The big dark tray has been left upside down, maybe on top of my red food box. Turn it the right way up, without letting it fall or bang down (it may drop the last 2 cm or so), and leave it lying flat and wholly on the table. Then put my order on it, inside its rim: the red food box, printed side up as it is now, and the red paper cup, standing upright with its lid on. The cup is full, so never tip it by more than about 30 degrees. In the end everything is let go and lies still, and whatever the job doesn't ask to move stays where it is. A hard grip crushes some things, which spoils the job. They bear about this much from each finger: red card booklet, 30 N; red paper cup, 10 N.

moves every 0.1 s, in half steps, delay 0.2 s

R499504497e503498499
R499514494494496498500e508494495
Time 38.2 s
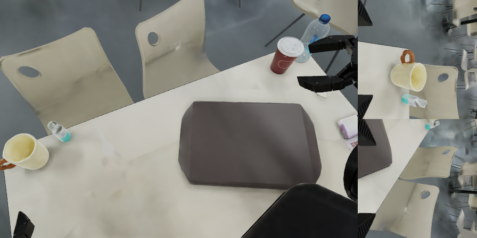C564 R575625354427557536545500590108e627638269 L392659265466556575591500542108e478656182

R499530487487492499500e518486490
R498544480481490497500e527478484
R502556471476488497500e533470478
R503564462471486498500e539462475
R507570452465486499500e545454474
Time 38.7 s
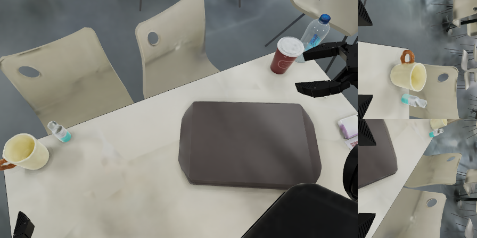C564 R574634348424562521537513592108e633633266 L392659265466556575591500542108e478656182

R512572444461486501500e548446474
R518572435457488504500e550438473
R525568431453492503500e549430475
R532560428452496505500e548422481
R535552430451502507500e545416481
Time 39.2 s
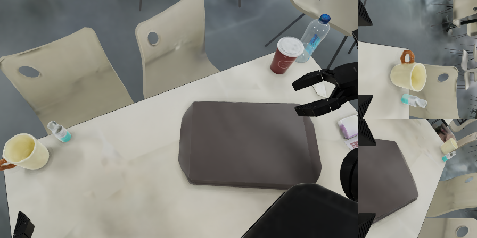C564 R576649335421561493526544586108e642621261 L392659265466556575591500542108e478656182

R540544433451508507500e542412486
R546536439452512505500e536410492
R551528447453518503500e530408498
R555522459456524503500e525408502
R560518472460528500500e519410507
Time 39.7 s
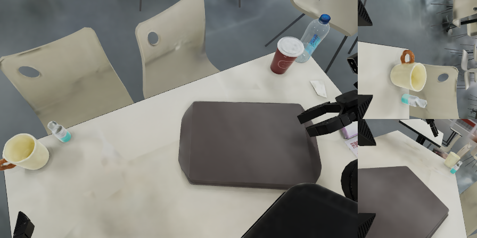C564 R584657319415547476526577559108e652600258 L392659265466556575591500542108e478656182

R566518483462532497500e514414511
R568516491465534495500e509418515
R570516497469534492500e505424518
R573516504473534490500e502432520
R573516509477532488500e499440521
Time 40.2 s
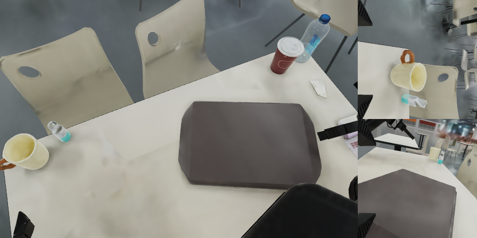C564 R598659316409540489537590523108e655581261 L392659265466556575591500542108e478656182

R570514509483528486500e497446519
R563512509487524487500e495456518
R552512507489520488500e495466516
R539510506491514492500e497476512
R524506503496508495500e497486508
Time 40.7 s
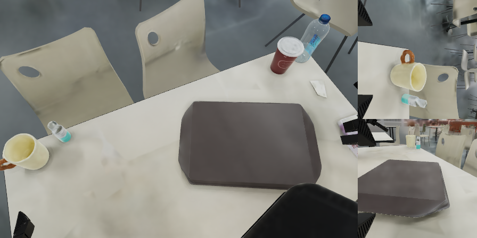C564 R615662320413548505548588499108e655568265 L392659265466556575591500542108e478656182

R512504500e498492503
R504502498
hold
hold
hold
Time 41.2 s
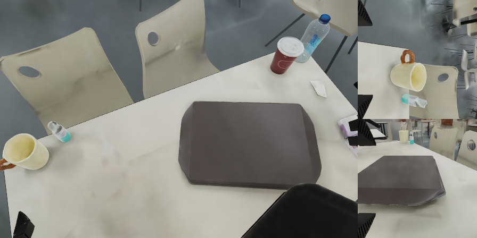C564 R617662320413550507550587497108e655566266 L392659265466556575591500542108e478656182

R497512501498500499460
R493524500498500499460
R490528501500500500460
R489528502502500501467
R492526502500500500483
R489526502500500500491
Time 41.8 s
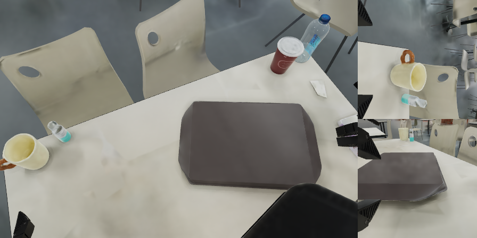C564 R616667320414550507550586496064e655569267 L392659265466556575591500542108e478656182

R486526503
R483526501
R485526502
R486522503
R481518504
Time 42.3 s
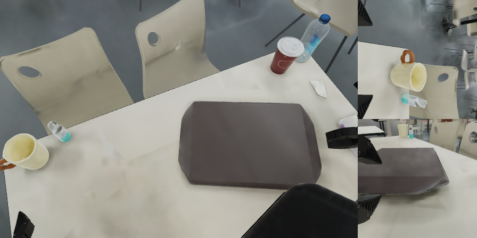C564 R613674320414551507551586496055e656573268 L392659265466556575591500542108e478656182

R476518504
R470516502
R470516502
R472514503
R472512503
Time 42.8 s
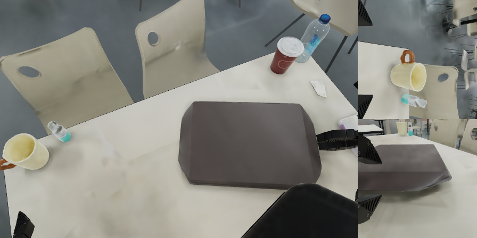C564 R607679320414551507551586496055e656576269 L392659265466556575591500542108e478656182

R472512503
R477510502
R485506502
R489504502
R492502502500498500460
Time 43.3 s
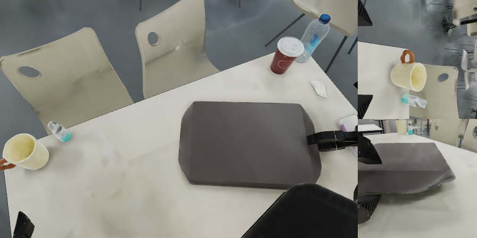C564 R603682321414551507551586496055e656579269 L392659265466556575591500542108e478656182

R494500501500498500460
R496498502499500502460
R500502500500500500464
R500502500500500500464
R500502500500500500464
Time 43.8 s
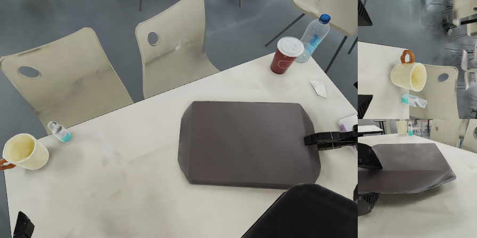C564 R602681321414550506550587496037e656578270 L392659265466556575591500542108e478656182

R498474506500498500490
R498448515501496503490
R492414521501494506490
R486396522501494506467
R478386524502494504469
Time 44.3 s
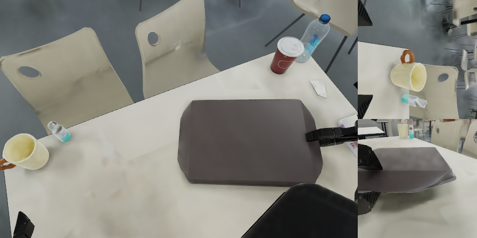C564 R601673323413549504548587497032e655574270 L392659265466556575591500542108e478656182

R472388522501494503472
R465392518501494503474
R459394516502494501477
R454400513500494500481
R448400512502494501483
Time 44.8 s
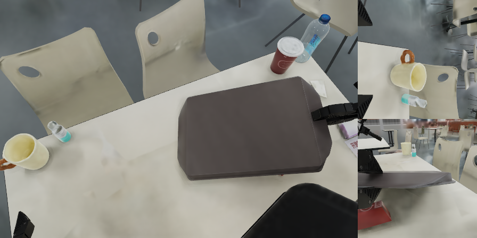C564 R593645328411545500545589500018e654562270 L392659265466556575591500542108e478656182

R441404507502496501485
R436408507500496500487
R433414505500494500489
R430418503502494501490
R452438490514484497492
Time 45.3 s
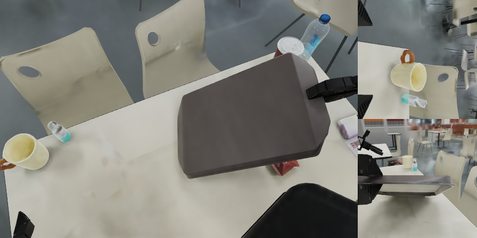C564 R575619332410544497544590502009e650550270 L392659265466556575591500542108e478656182

R475456484525476495493
R483462482528472494494
R483462482528472497494
R480464483527472498494
R479466482527470498494
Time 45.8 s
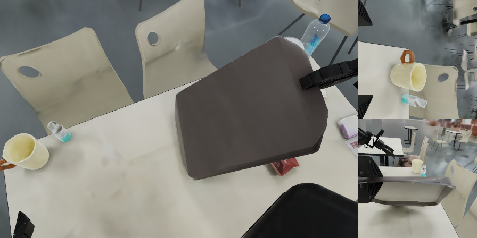C564 R569609328413549489545586526008e649548270 L392659265466556575591500542108e478656182

R477468480526470500494
R477470480526470500494
R479470482526468500494
R481470481527468498494
R481466481527470498494e501506510
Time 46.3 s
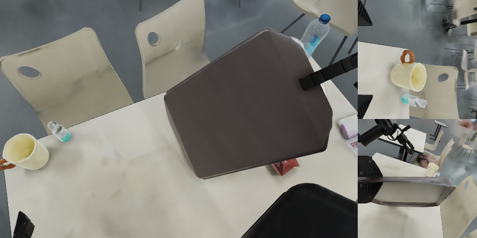C564 R565603324419554478536576555007e651553271 L392659265466556575591500542108e478656182

R481464481527470498494e499496509
R482464484527470498494
R482462484526468500495
R482458484526468500495
R481458481525468502495e494490513
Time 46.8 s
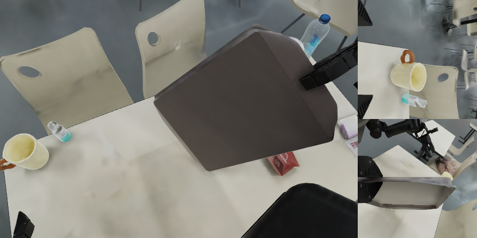C564 R562596320427563472521559578007e652556275 L392659265466556575591500542108e478656182

R483464482525468502495e495484508
R487470482524468499495
R486476484524468499495
R485476483523466501495
R488482485523466501495
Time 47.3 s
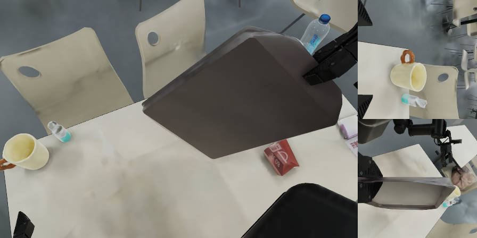C564 R559588317437570468498540592006e651556280 L392659265466556575591500542108e478656182

R490486486523468501495
R491492487519474500495
R493494488514480500495
R494496491512484500495
R497496493506490502495
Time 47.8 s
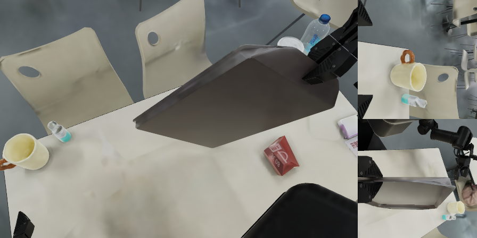C564 R557586315445577467476523594007e651558284 L392659265466556575591500542108e478656182

R499496494
R499498494
R499498494
R499498494
R499498497
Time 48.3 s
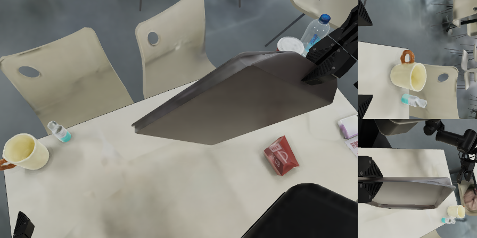C564 R557586315446578467472520594007e651559285 L392659265466556575591500542108e478656182

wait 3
R497502498503492502495
R495504497508482505495
R492510497514474504495
R491514499519468503495
R488518500521466504495
R487518501520466506495
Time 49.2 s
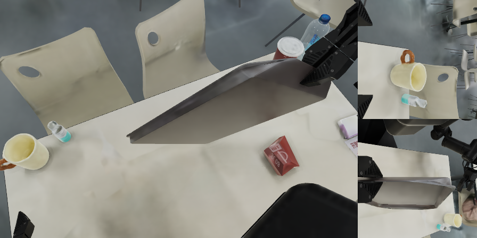C564 R556588315450579466456510589007e651562287 L392659265466556575591500542108e478656182

R485520505518466505495
R483522504520466506495e496502514
R482522505519470507495e496500510
R485526509517474506495
R487520506512482503495
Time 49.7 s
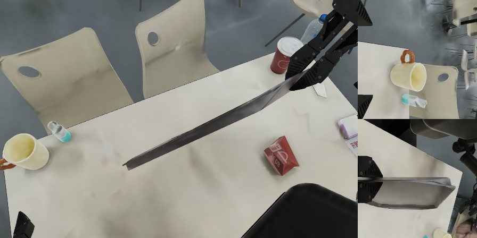C564 R552593316456584467429490570007e650566292 L392659265466556575591500542108e478656182

R485518505511482505495
R482520510513478506495
R482520510512478508495e494498513
R482520510512482508495e495494508
R485524512510484506495
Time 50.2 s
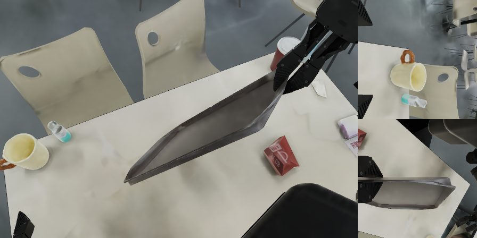C564 R548598318458585469418479553007e649567296 L392659265466556575591500542108e478656182

R485524512510482506495
R487518509508488505495
R486518507507490507495
R484520511509486508495
R484522511509484508495
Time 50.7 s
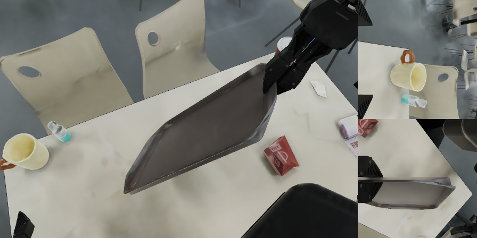C564 R545603320458586471413470539007e648568299 L392659265466556575591500542108e478656182

R484520511509486508495
R482522510509488508495
R482522510509488508495
R484524511508486510495
R484524511506486509495
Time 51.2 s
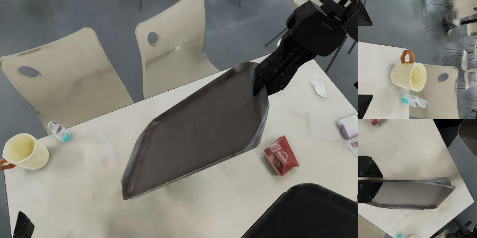C564 R542608322456586473411463526007e647570302 L392659265466556575591500542108e478656182

R486518507506492506495
R487520506506492506495
R486522507506490509495
R485526509506490509495
R485526509506490509495
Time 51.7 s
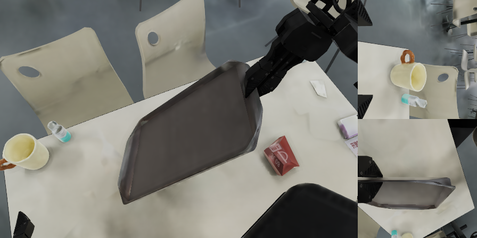C564 R538614325453584474412455514007e645571305 L392659265466556575591500542108e478656182

R486526507506490509495
R491516504501494506495
R491516504501496506495
R488522504505494508495
R488528504506492509495
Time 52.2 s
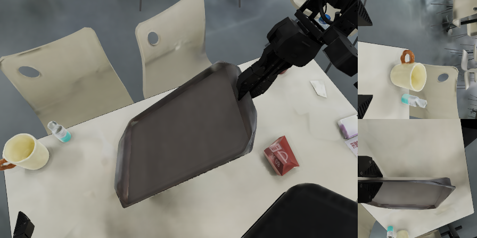C564 R536619327450583475414450505007e643573308 L392659265466556575591500542108e478656182

R487528506506490509495
R488526507505492508495
R488522504505494508495
R491524504504494509495
R489526502504492509495
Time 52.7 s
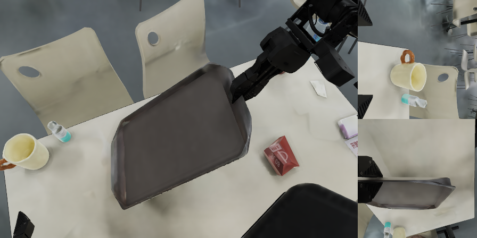C564 R533626328446581476417444495007e642574310 L392659265466556575591500542108e478656182

R491528504504494509495
R489528502504494509495
R492528502505494508495
R491526504505494510495
R492518502504496509495
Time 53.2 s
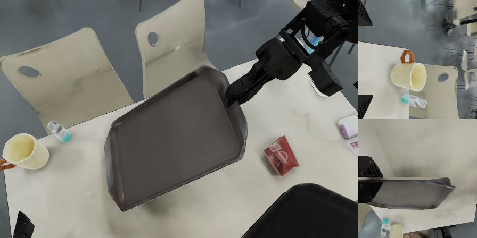C564 R532633330442578477422439487007e641575311 L392659265466556575591500542108e478656182

R494520501502498508495
R493522500504496509495
R496526500502496508495
R494524501502496508495
R496526500504498509495
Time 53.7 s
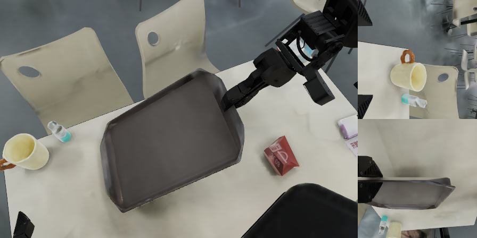C564 R531640330438575478427434482007e641577312 L392659265466556575591500542108e478656182

R496524500502498511495
R497524501502498511495
R496518502502498508495
R499518502498500506495
R502520501497500508495
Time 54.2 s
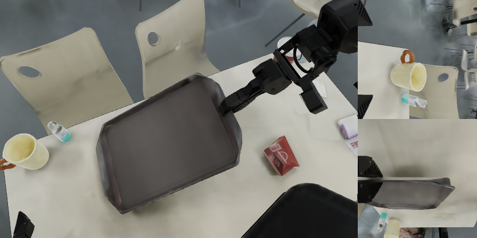C564 R531647331433571478432430478007e640578312 L392659265466556575591500542108e478656182

R504524500497500508495
R506524499496500507495
R506526499496500507495
R504528500496500507495
R504526500496500507495
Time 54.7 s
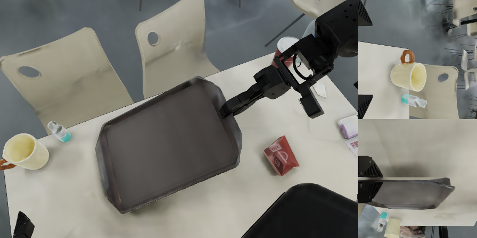C564 R532653332429567477437426478007e640579313 L392659265466556575591500542108e478656182

R504524500497500508495
R504526500497500508495
R503528499496502507495
R503528499496502507495
R506528499497500508495
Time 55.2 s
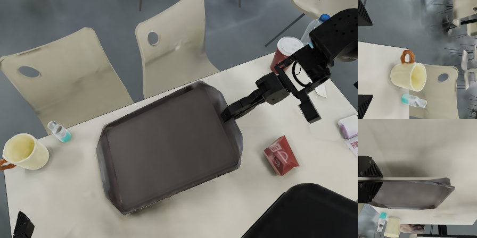C564 R534660332426562476441422480007e639580314 L392659265466556575591500542108e478656182

R506528499498500506495
R506530499497500505495
R506532502497500505495
R509532501497500505495
R510534499
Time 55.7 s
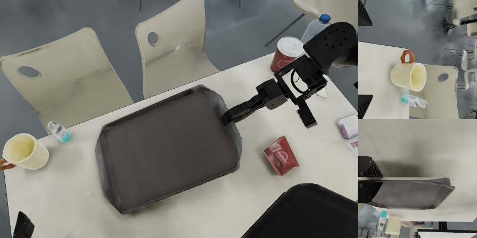C564 R535666333422557474446418481007e637581316 L392659265466556575591500542108e478656182

R508536498
R508536498
R508534498
R508532498
R508530498
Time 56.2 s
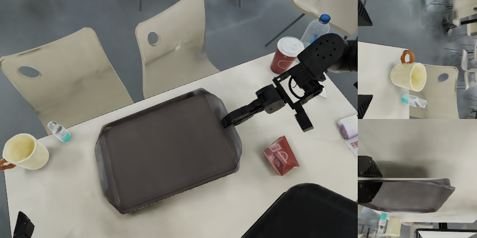C564 R536673333421556474447417482007e635583318 L392659265466556575591500542108e478656182

R508528498
R508526498
R507522497
R507522497500500500494
R507518497
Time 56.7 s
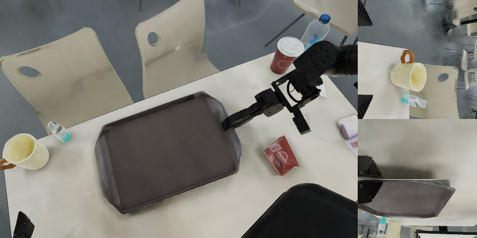C564 R537678334421555474447417482007e633584320 L392659265466556575591500542108e478656182

R506518499
R506516499499500502494
R506516499
R504514498
R504514498
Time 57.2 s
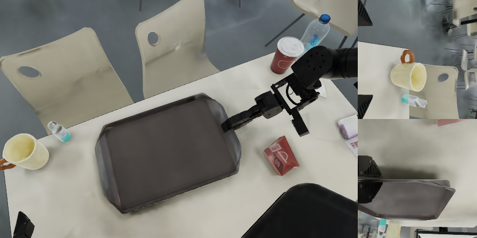C564 R538681334420554474449416483008e632585322 L392659265466556575591500542108e478656182

R504512498
R504512498
R504512498
R505512496499500502494
R505510496
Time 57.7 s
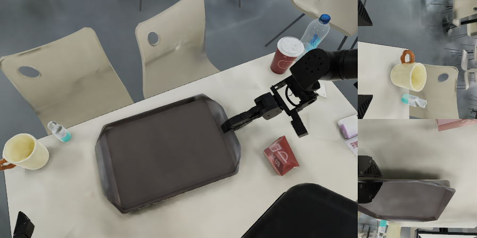C564 R538683334420554474449416483008e631585322 L392659265466556575591500542108e478656182

R502508497
R502508497
R502510497
R504510498
R504510498
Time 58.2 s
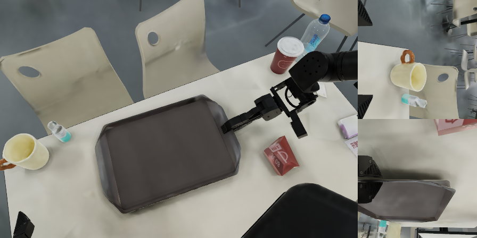C564 R538684334419553474450415483008e630586323 L392659265466556575591500542108e478656182

R504510498
R504510498
R505512496500500500494
R505510496
R507508497500498500520
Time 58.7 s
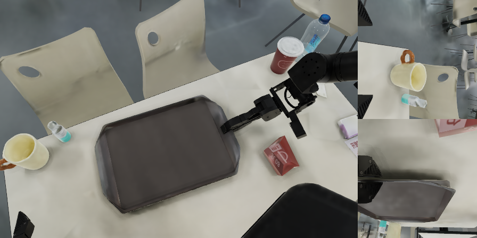C564 R538685334419553474450415483008e630586323 L392659265466556575591500542108e478656182

R506506499500498500520
R502504497498500499518
R500502496498500499507
R500502496
hold
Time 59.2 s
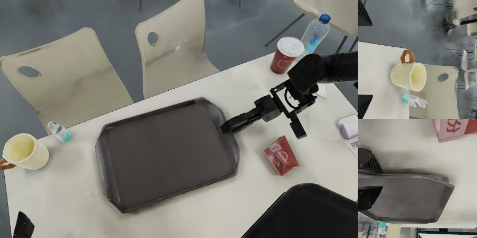C564 R539686334419553474450415483027e630586323 L392659265466556575591500542108e478656182

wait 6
R514492504
R528482508
R545466522
R553454532
R541464517496500488500
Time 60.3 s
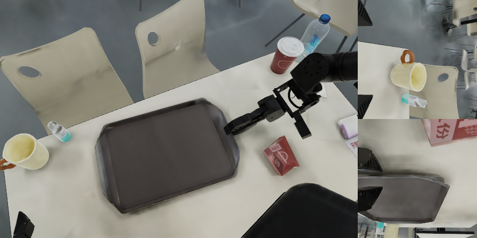C564 R545682334420553471450415484027e631585322 L392659265466556575591500542108e478656182

R524476499489496476500
R504482500494496487500
R506484502494494484540
R515484491488490474540
R513474494488488471540
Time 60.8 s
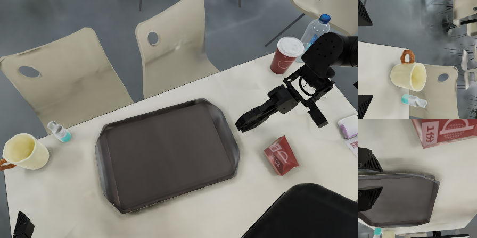C564 R552679332430562464437423488035e633583321 L392659265466556575591500542108e478656182

R516476494488488471540
R517476492489488472540
R517476492489488472532
R523474491491486470518
R525474490493484470507
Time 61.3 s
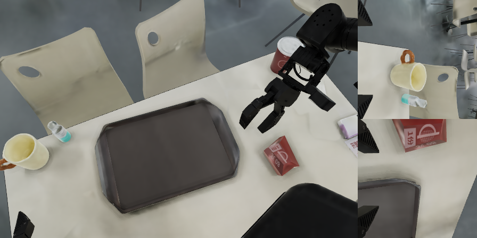C564 R557674327455573449420442487101e628584325 L392659265466556575591500542108e478656182

R532474487495482471500
R536474485498482470500
R529480485502486478500
R523486486506492487500
R525488490508494491500
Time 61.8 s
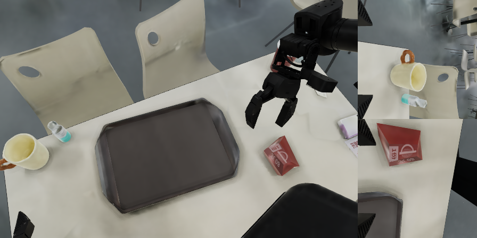C564 R565668323485580442410465475108e625585327 L392659265466556575591500542108e478656182

R524486492509492489500
R515488495507494493500
R513494494511498498500
R520500491518498497500
R521498490521498497500
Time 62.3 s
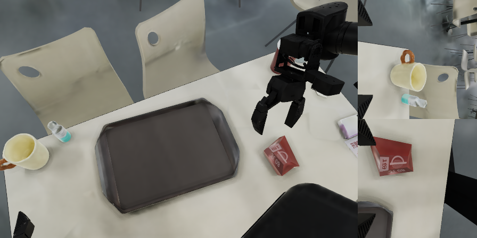C564 R571667321495585447409475467108e630583323 L392659265466556575591500542108e478656182

R515496491515498498500
R515502491517498499500
R517506492520500498500
R514504490519502500500
R510504492516502501500
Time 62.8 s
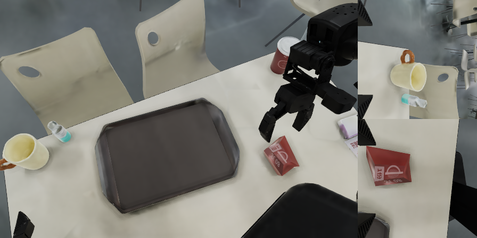C564 R577668317500593463409484461108e639581314 L392659265466556575591500542108e478656182

R505502496512500500500
R505502496510500499500
R508506495512502500500
R508506495512502500500
R506504494510502499500
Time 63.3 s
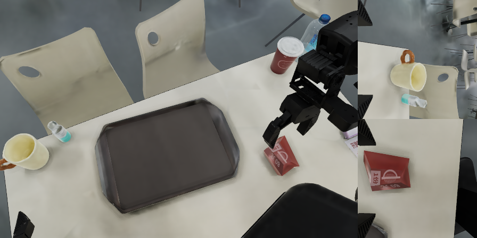C564 R579670316501596473409489459108e643580308 L392659265466556575591500542108e478656182

R503504495510502499500
R505504496510502499500
R503504495509502501500
R502502497506502502500
R501502498504504500500
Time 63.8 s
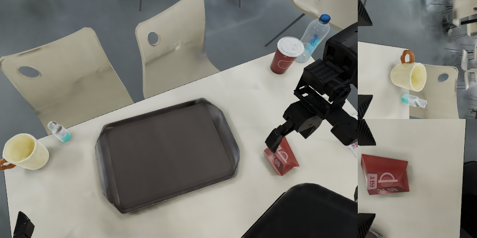C564 R581671314502598481409494458108e647579303 L392659265466556575591500542108e478656182

R502504501507504500500
R503504499507502500500
R501502498
R501502498504502500500
hold
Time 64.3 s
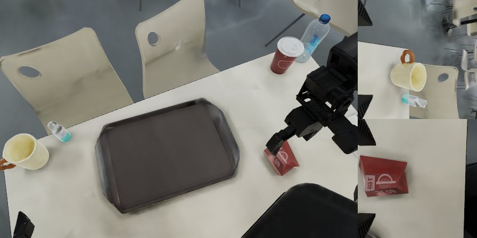C564 R581672313503599485409496459108e648579300 L392659265466556575591500542108e478656182

R501502498504502500500
hold
R501502498504502500500
R500502500e508508484
R499502497504502500500
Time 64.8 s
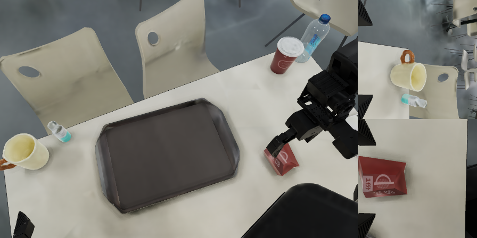C564 R582673313503599489409498459108e649579298 L392659265466556575591500542108e478656182

R500502500
R503502499504502500500
R502502501504504500500
hold
hold
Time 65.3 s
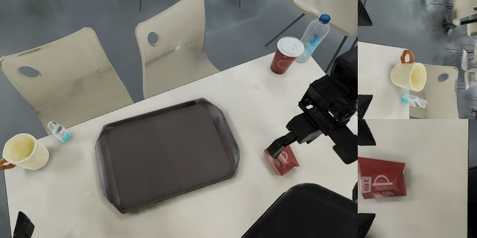C564 R583674312503600492409500460108e650580295 L392659265466556575591500542108e478656182

hold
hold
hold
hold
hold
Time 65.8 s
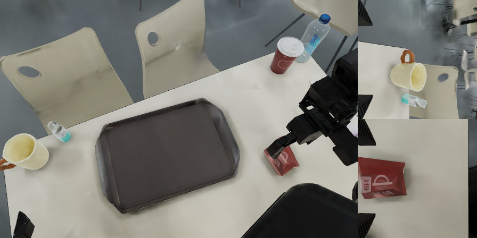C564 R582674312503600492408500460108e650580295 L392659265466556575591500542108e478656182

hold
R502512501
R502524501
R503530499
R501530498
R501530498500502500500
R500516500
R501516498
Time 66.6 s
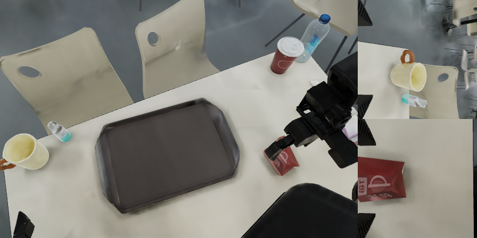C564 R583681312503600493408500462108e650581296 L392659265466556575591500542108e478656182

R500524500
R501530498
R501530498
R501530498
R499518497
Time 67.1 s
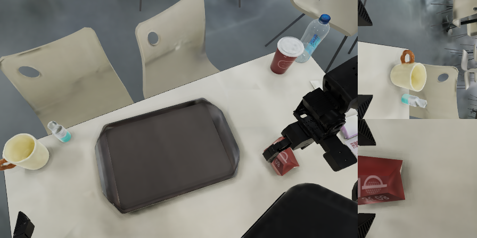C564 R583687312502600493408499462108e649582297 L392659265466556575591500542108e478656182

R499516497500500500489
R500518500500500500489
R501512498499498497469
R500504500501498498474
R498502499500500500482
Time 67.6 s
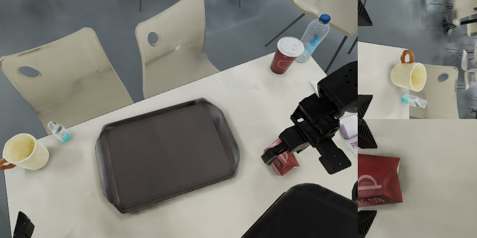C564 R583691312503600493407500462095e648583299 L392659265466556575591500542108e478656182

R498502499500500500493
R498502499500500500495
R499500497500500500495
R501500498500500500495
R501488498500500500505
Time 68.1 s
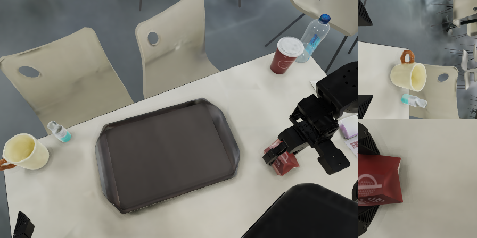C564 R583691312503600493407500462081e648583299 L392659265466556575591500542108e478656182

R501476498
R497446501
R497422501
R490410505
R487408506
R491446506
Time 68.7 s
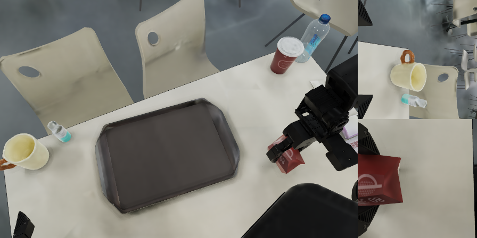C564 R582677312503600492407500463081e650581295 L392659265466556575591500542108e478656182

R498484503
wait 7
R497500505e497500508
R487502513500502500500e492500521
R471506527500504500500e483500541
R454508539500508500500e471502560
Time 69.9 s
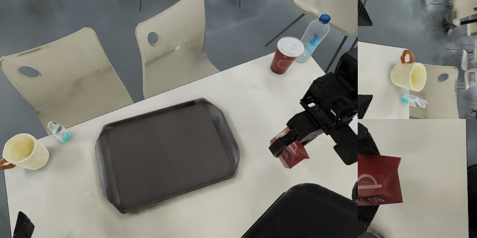C564 R579670314503600494407500463081e648580298 L392659265466556575591500542108e478656182

R436512549502510501500e460504577
R419516553503510499500e447506587
R403518552503512499500e431510596
R388520549502514501500e419514598
R375524544502516501500e404518595
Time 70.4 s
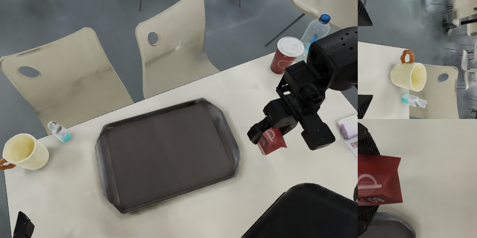C564 R563673325503600495404501473081e638581313 L392659265466556575591500542108e478656182

R363526533502516501500e390522591
R352528517501516503500e379528582
R348528505501516503500e370530569
R346528489499516502500e366534554
R350528471498516503500e363538540
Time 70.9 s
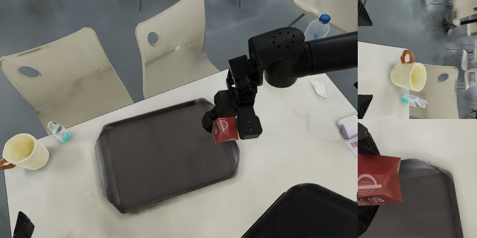C564 R529680333501600497401501489081e612587333 L392659265466556575591500542108e478656182

R356526458498516503500e368538525
R370522448496516502500e372536511
R381518438494514501500e381534500
R399516435496512500500e391530492
R414512438497512501500e407526486
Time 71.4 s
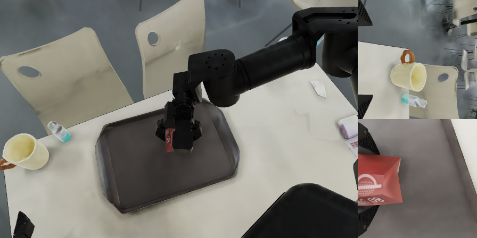C564 R493686322499600494400500506081e580596340 L392659265466556575591500542108e478656182

R433510445497510501500e425522483
R451506457497506501500e445516486
R470504473e466510490
R486500489e484504495
R495500497
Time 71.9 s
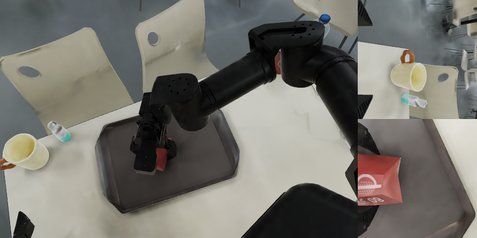C564 R481688312499600492401500512081e565600338 L392659265466556575591500542108e478656182

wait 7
R500502500
R498504499
R498506499
R500506500499500497500
R502506501
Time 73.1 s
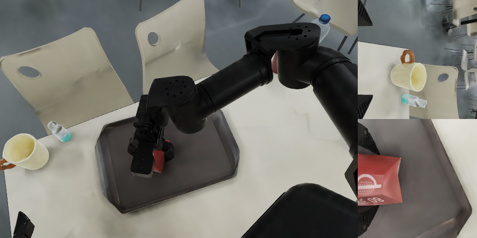C564 R480688311498600492401499513081e564600337 L392659265466556575591500542108e478656182

R501506498
R501506498
R502508497
R503508499
R503508499
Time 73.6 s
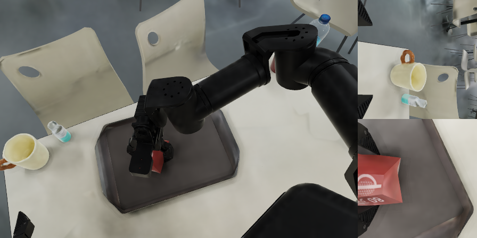C564 R480689312499600492401501513081e563601337 L392659265466556575591500542108e478656182

R502504501
hold
hold
hold
R503502499500500500526
R503502499502502501526
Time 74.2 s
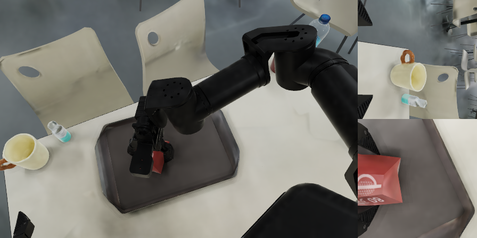C564 R480690312500600492401501513081e563601337 L392659265466556575591500542108e478656182

R503484499502502501521
R504466500500500500509
R500438507
R498424511
R495418508
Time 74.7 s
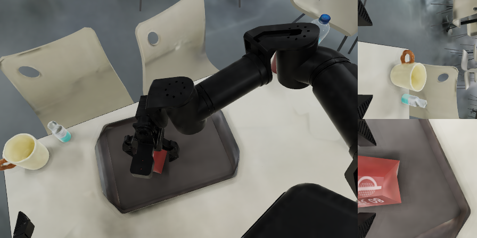C564 R481685311500600492401501513107e564599338 L392659265466556575591500542108e478656182

R497418505
R497448505
R497480505
hold
hold
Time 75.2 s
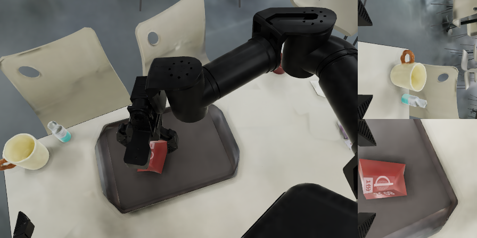C564 R480671312499600492401500513107e565593339 L392659265466556575591500542108e478656182

R505500503499502502500e506500502
R509506508496504502500e517498504
R516512515493508503500e532496506
R527520522490512505500e547496508
R534522529486516507500e566494509
R543524532484522511500e578492507
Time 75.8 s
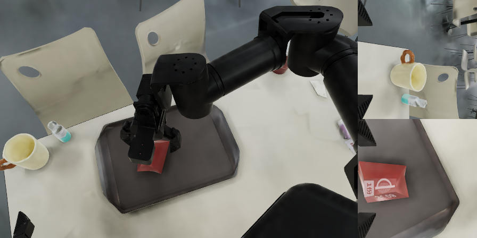C564 R483673314496599487402498517107e572592340 L392659265466556575591500542108e478656182

R547522535481528514500e592490501
R550518537478534517500e602488496
R550510541477540521500e609486489
R550504548477548525500e616482479
R549492557476556527500e620482468
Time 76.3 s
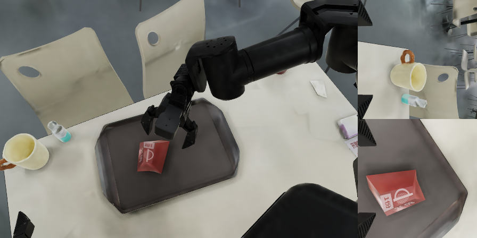C564 R493677322475593473411489544107e594590339 L392659265466556575591500542108e478656182

R550480574476564530500e621480456
R555470589480572532500e621480444
R567464607482580531500e617478432
R579456622486584534500e609476422
R603456637490588531500e603476414
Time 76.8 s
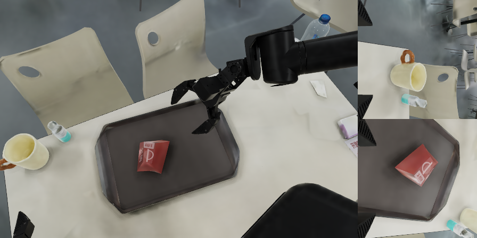C564 R504671342435574483457482588107e622585328 L392659265466556575591500542108e478656182

R630458642492592528500e594480405
R649454642493594526500e582482401
R673458634495594523500e569482399
R694466616497592519500e558482402
R703474591498586518500e547484404
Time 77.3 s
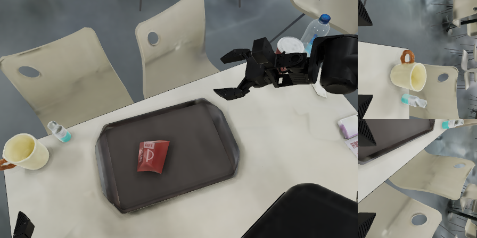C564 R542658381430554546548488587107e645580304 L392659265466556575591500542108e478656182

R704484566496580514500e536486409
R694492541495572511500e528488418
R671490522496562510500e519490429
R641496507497550508500e513494442
R603498499498536503500e508496458
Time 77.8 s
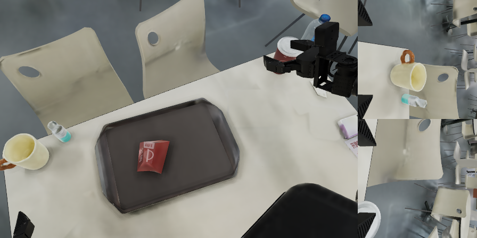C564 R590654395467550580592498539107e653577285 L392659265466556575591500542108e478656182

R560500495499520502500e503498476
R520498498499508502500e502500489
R504500498
hold
hold
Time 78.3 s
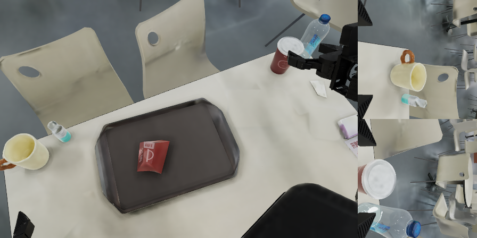C564 R601654394477550583596500527107e655576279 L392659265466556575591500542108e478656182

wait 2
R500512504
R498524506
R497532508
R496530507
R497530508
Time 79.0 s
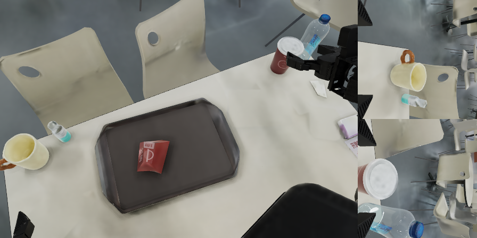C564 R601657395477550583596500527107e654578281 L392659265466556575591500542108e478656182

R496528507
R496528510501500498495
R494528513501500498495
R494530513500500500495
R494528513500500500495
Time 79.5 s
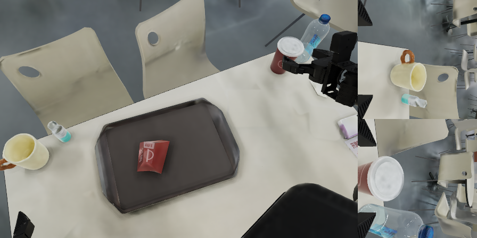C564 R600664398478550584597500526104e653581285 L392659265466556575591500542108e478656182

R494528513500500500495
R494524513500498500495
R494522517500498500495
R492520521500500500495
R489520521
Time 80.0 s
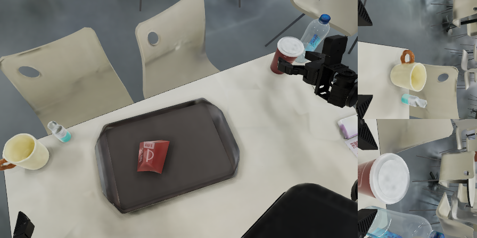C564 R600670401478550584597500526097e651585291 L392659265466556575591500542108e478656182

R490520522
R492520523
R492518521
R492516521
R492516521
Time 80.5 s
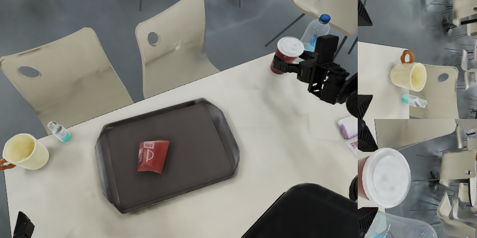C564 R598675406478550584597500526094e649587298 L392659265466556575591500542108e478656182

R491508513501498498495
R495504504501498498495
R497502501500498500495
R499500502500500500495
R497500501500500500495
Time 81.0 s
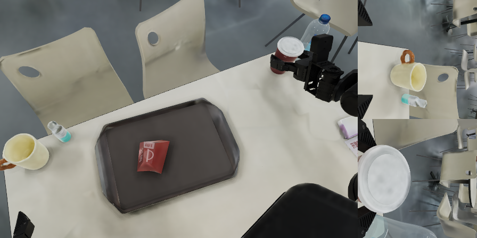C564 R597677409478550584597499526089e647589301 L392659265466556575591500542108e478656182

R497500501500500500495
R497500501500498500495
R498500499500500500495
R500500500500500500495
R500500500500500500495
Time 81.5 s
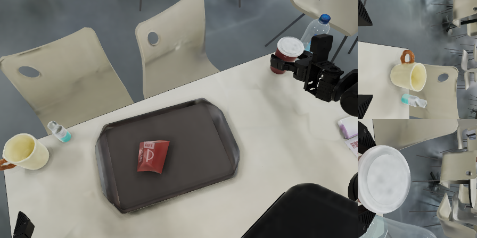C564 R597677409478550584597499526081e647589301 L392659265466556575591500542108e478656182

R500500500500500500495
R500500500500500500495
hold
hold
hold
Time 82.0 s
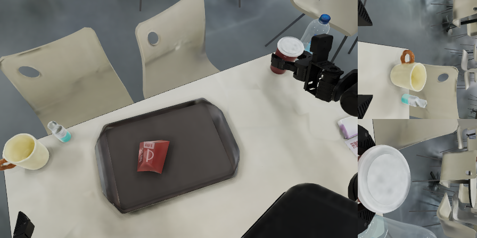C564 R597677409478550584597499526075e647588301 L392659265466556575591500542108e478656182

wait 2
R500488500
R500476500
R499440497
R497414493
R480392483
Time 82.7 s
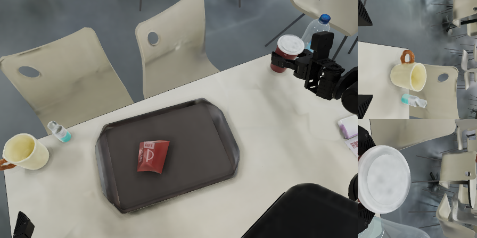C564 R596669408477551583596499527075e649586297 L392659265466556575591500542108e478656182

R467390470
R475432479
R494472494
R507502497
R506500499
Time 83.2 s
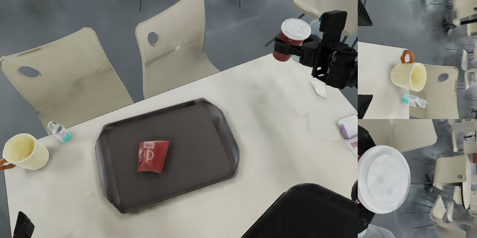C564 R591653405477549584596500527075e652582289 L392659265466556575591500542108e478656182

R506500499
R506500499
R503502499
hold
hold
R476504497500492500500e497500508
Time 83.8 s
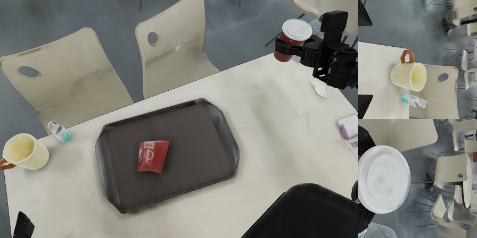C564 R592653405478550584596499526075e652582291 L392659265466556575591500542108e478656182

R405512485503468499500e490502531
R316524458506438499500e476504563
R253542411504412498500e461506587
R228558350499396497500e449510598
R241566292498388496500e439514599
R285568254497388498500e434516593
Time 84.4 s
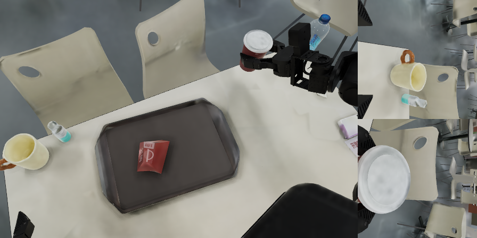C564 R545660387434548558565497576075e645583304 L392659265466556575591500542108e478656182

R346562250494400498500e433518578
R410552288493422496500e443516559
R457532363495450497500e464512534
R484512443497480501500e484506514
R496504488
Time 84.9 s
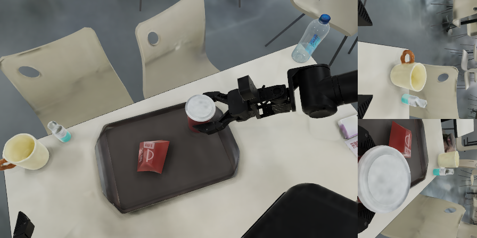C564 R510672334414550494493500600075e633586321 L392659265466556575591500542108e478656182

hold
hold
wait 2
R499502502
R499504502
R500506500
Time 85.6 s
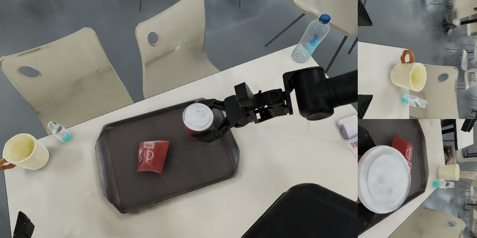C564 R509673333413549493491500600075e631587322 L392659265466556575591500542108e478656182

R501506498
R501506498499498497500
R500506500
R497504501
R497502501
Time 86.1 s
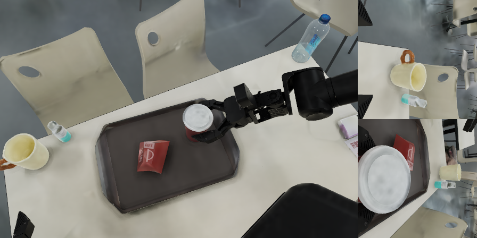C564 R510675332414551492491500600075e630587323 L392659265466556575591500542108e478656182

R497504501
R500504500
R500506500
R500506500
R501504498
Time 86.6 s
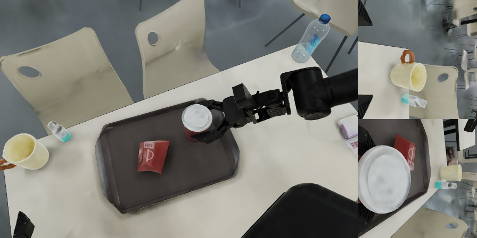C564 R509675333414550492490500600075e629587323 L392659265466556575591500542108e478656182

hold
hold
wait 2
R500500500500500500532
R500500500500500500532
R500500500500500500525
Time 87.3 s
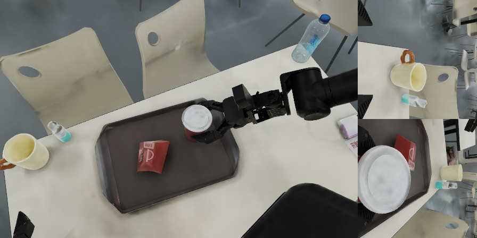C564 R509676333414550492490500600081e629587324 L392659265466556575591500542108e478656182

R500500500500500500510
hold
hold
hold
hold
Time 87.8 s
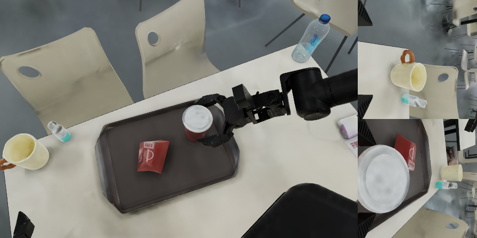C564 R509676333414550492490500600107e632586321 L392659265466556575591500542108e478656182

R522484502
R543466504
R561436513
R565414513
R562400518
R557396515
R530434512
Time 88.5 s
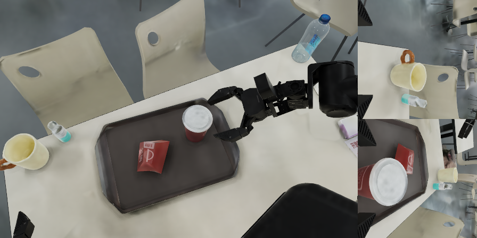C564 R524661333414551490490501599107e643581308 L392659265466556575591500542108e478656182

R509474508
hold
hold
hold
hold
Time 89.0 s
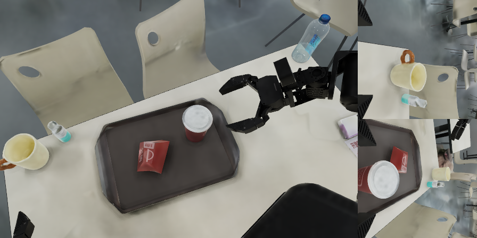C564 R527653334414550492490500600107e649578298 L392659265466556575591500542108e478656182

hold
hold
hold
hold
hold
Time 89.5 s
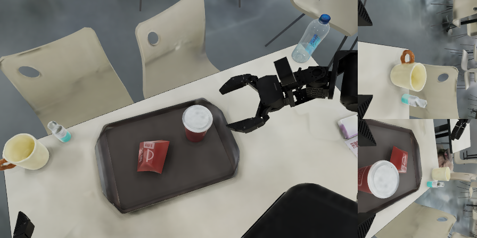C564 R527652334414550492490500600107e649578298 L392659265466556575591500542108e478656182

hold
hold
hold
hold
hold
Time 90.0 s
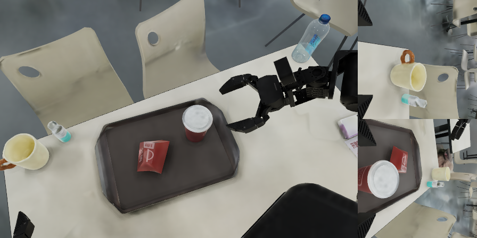C564 R527652334414550492490500600107e649578298 L392659265466556575591500542108e478656182

done
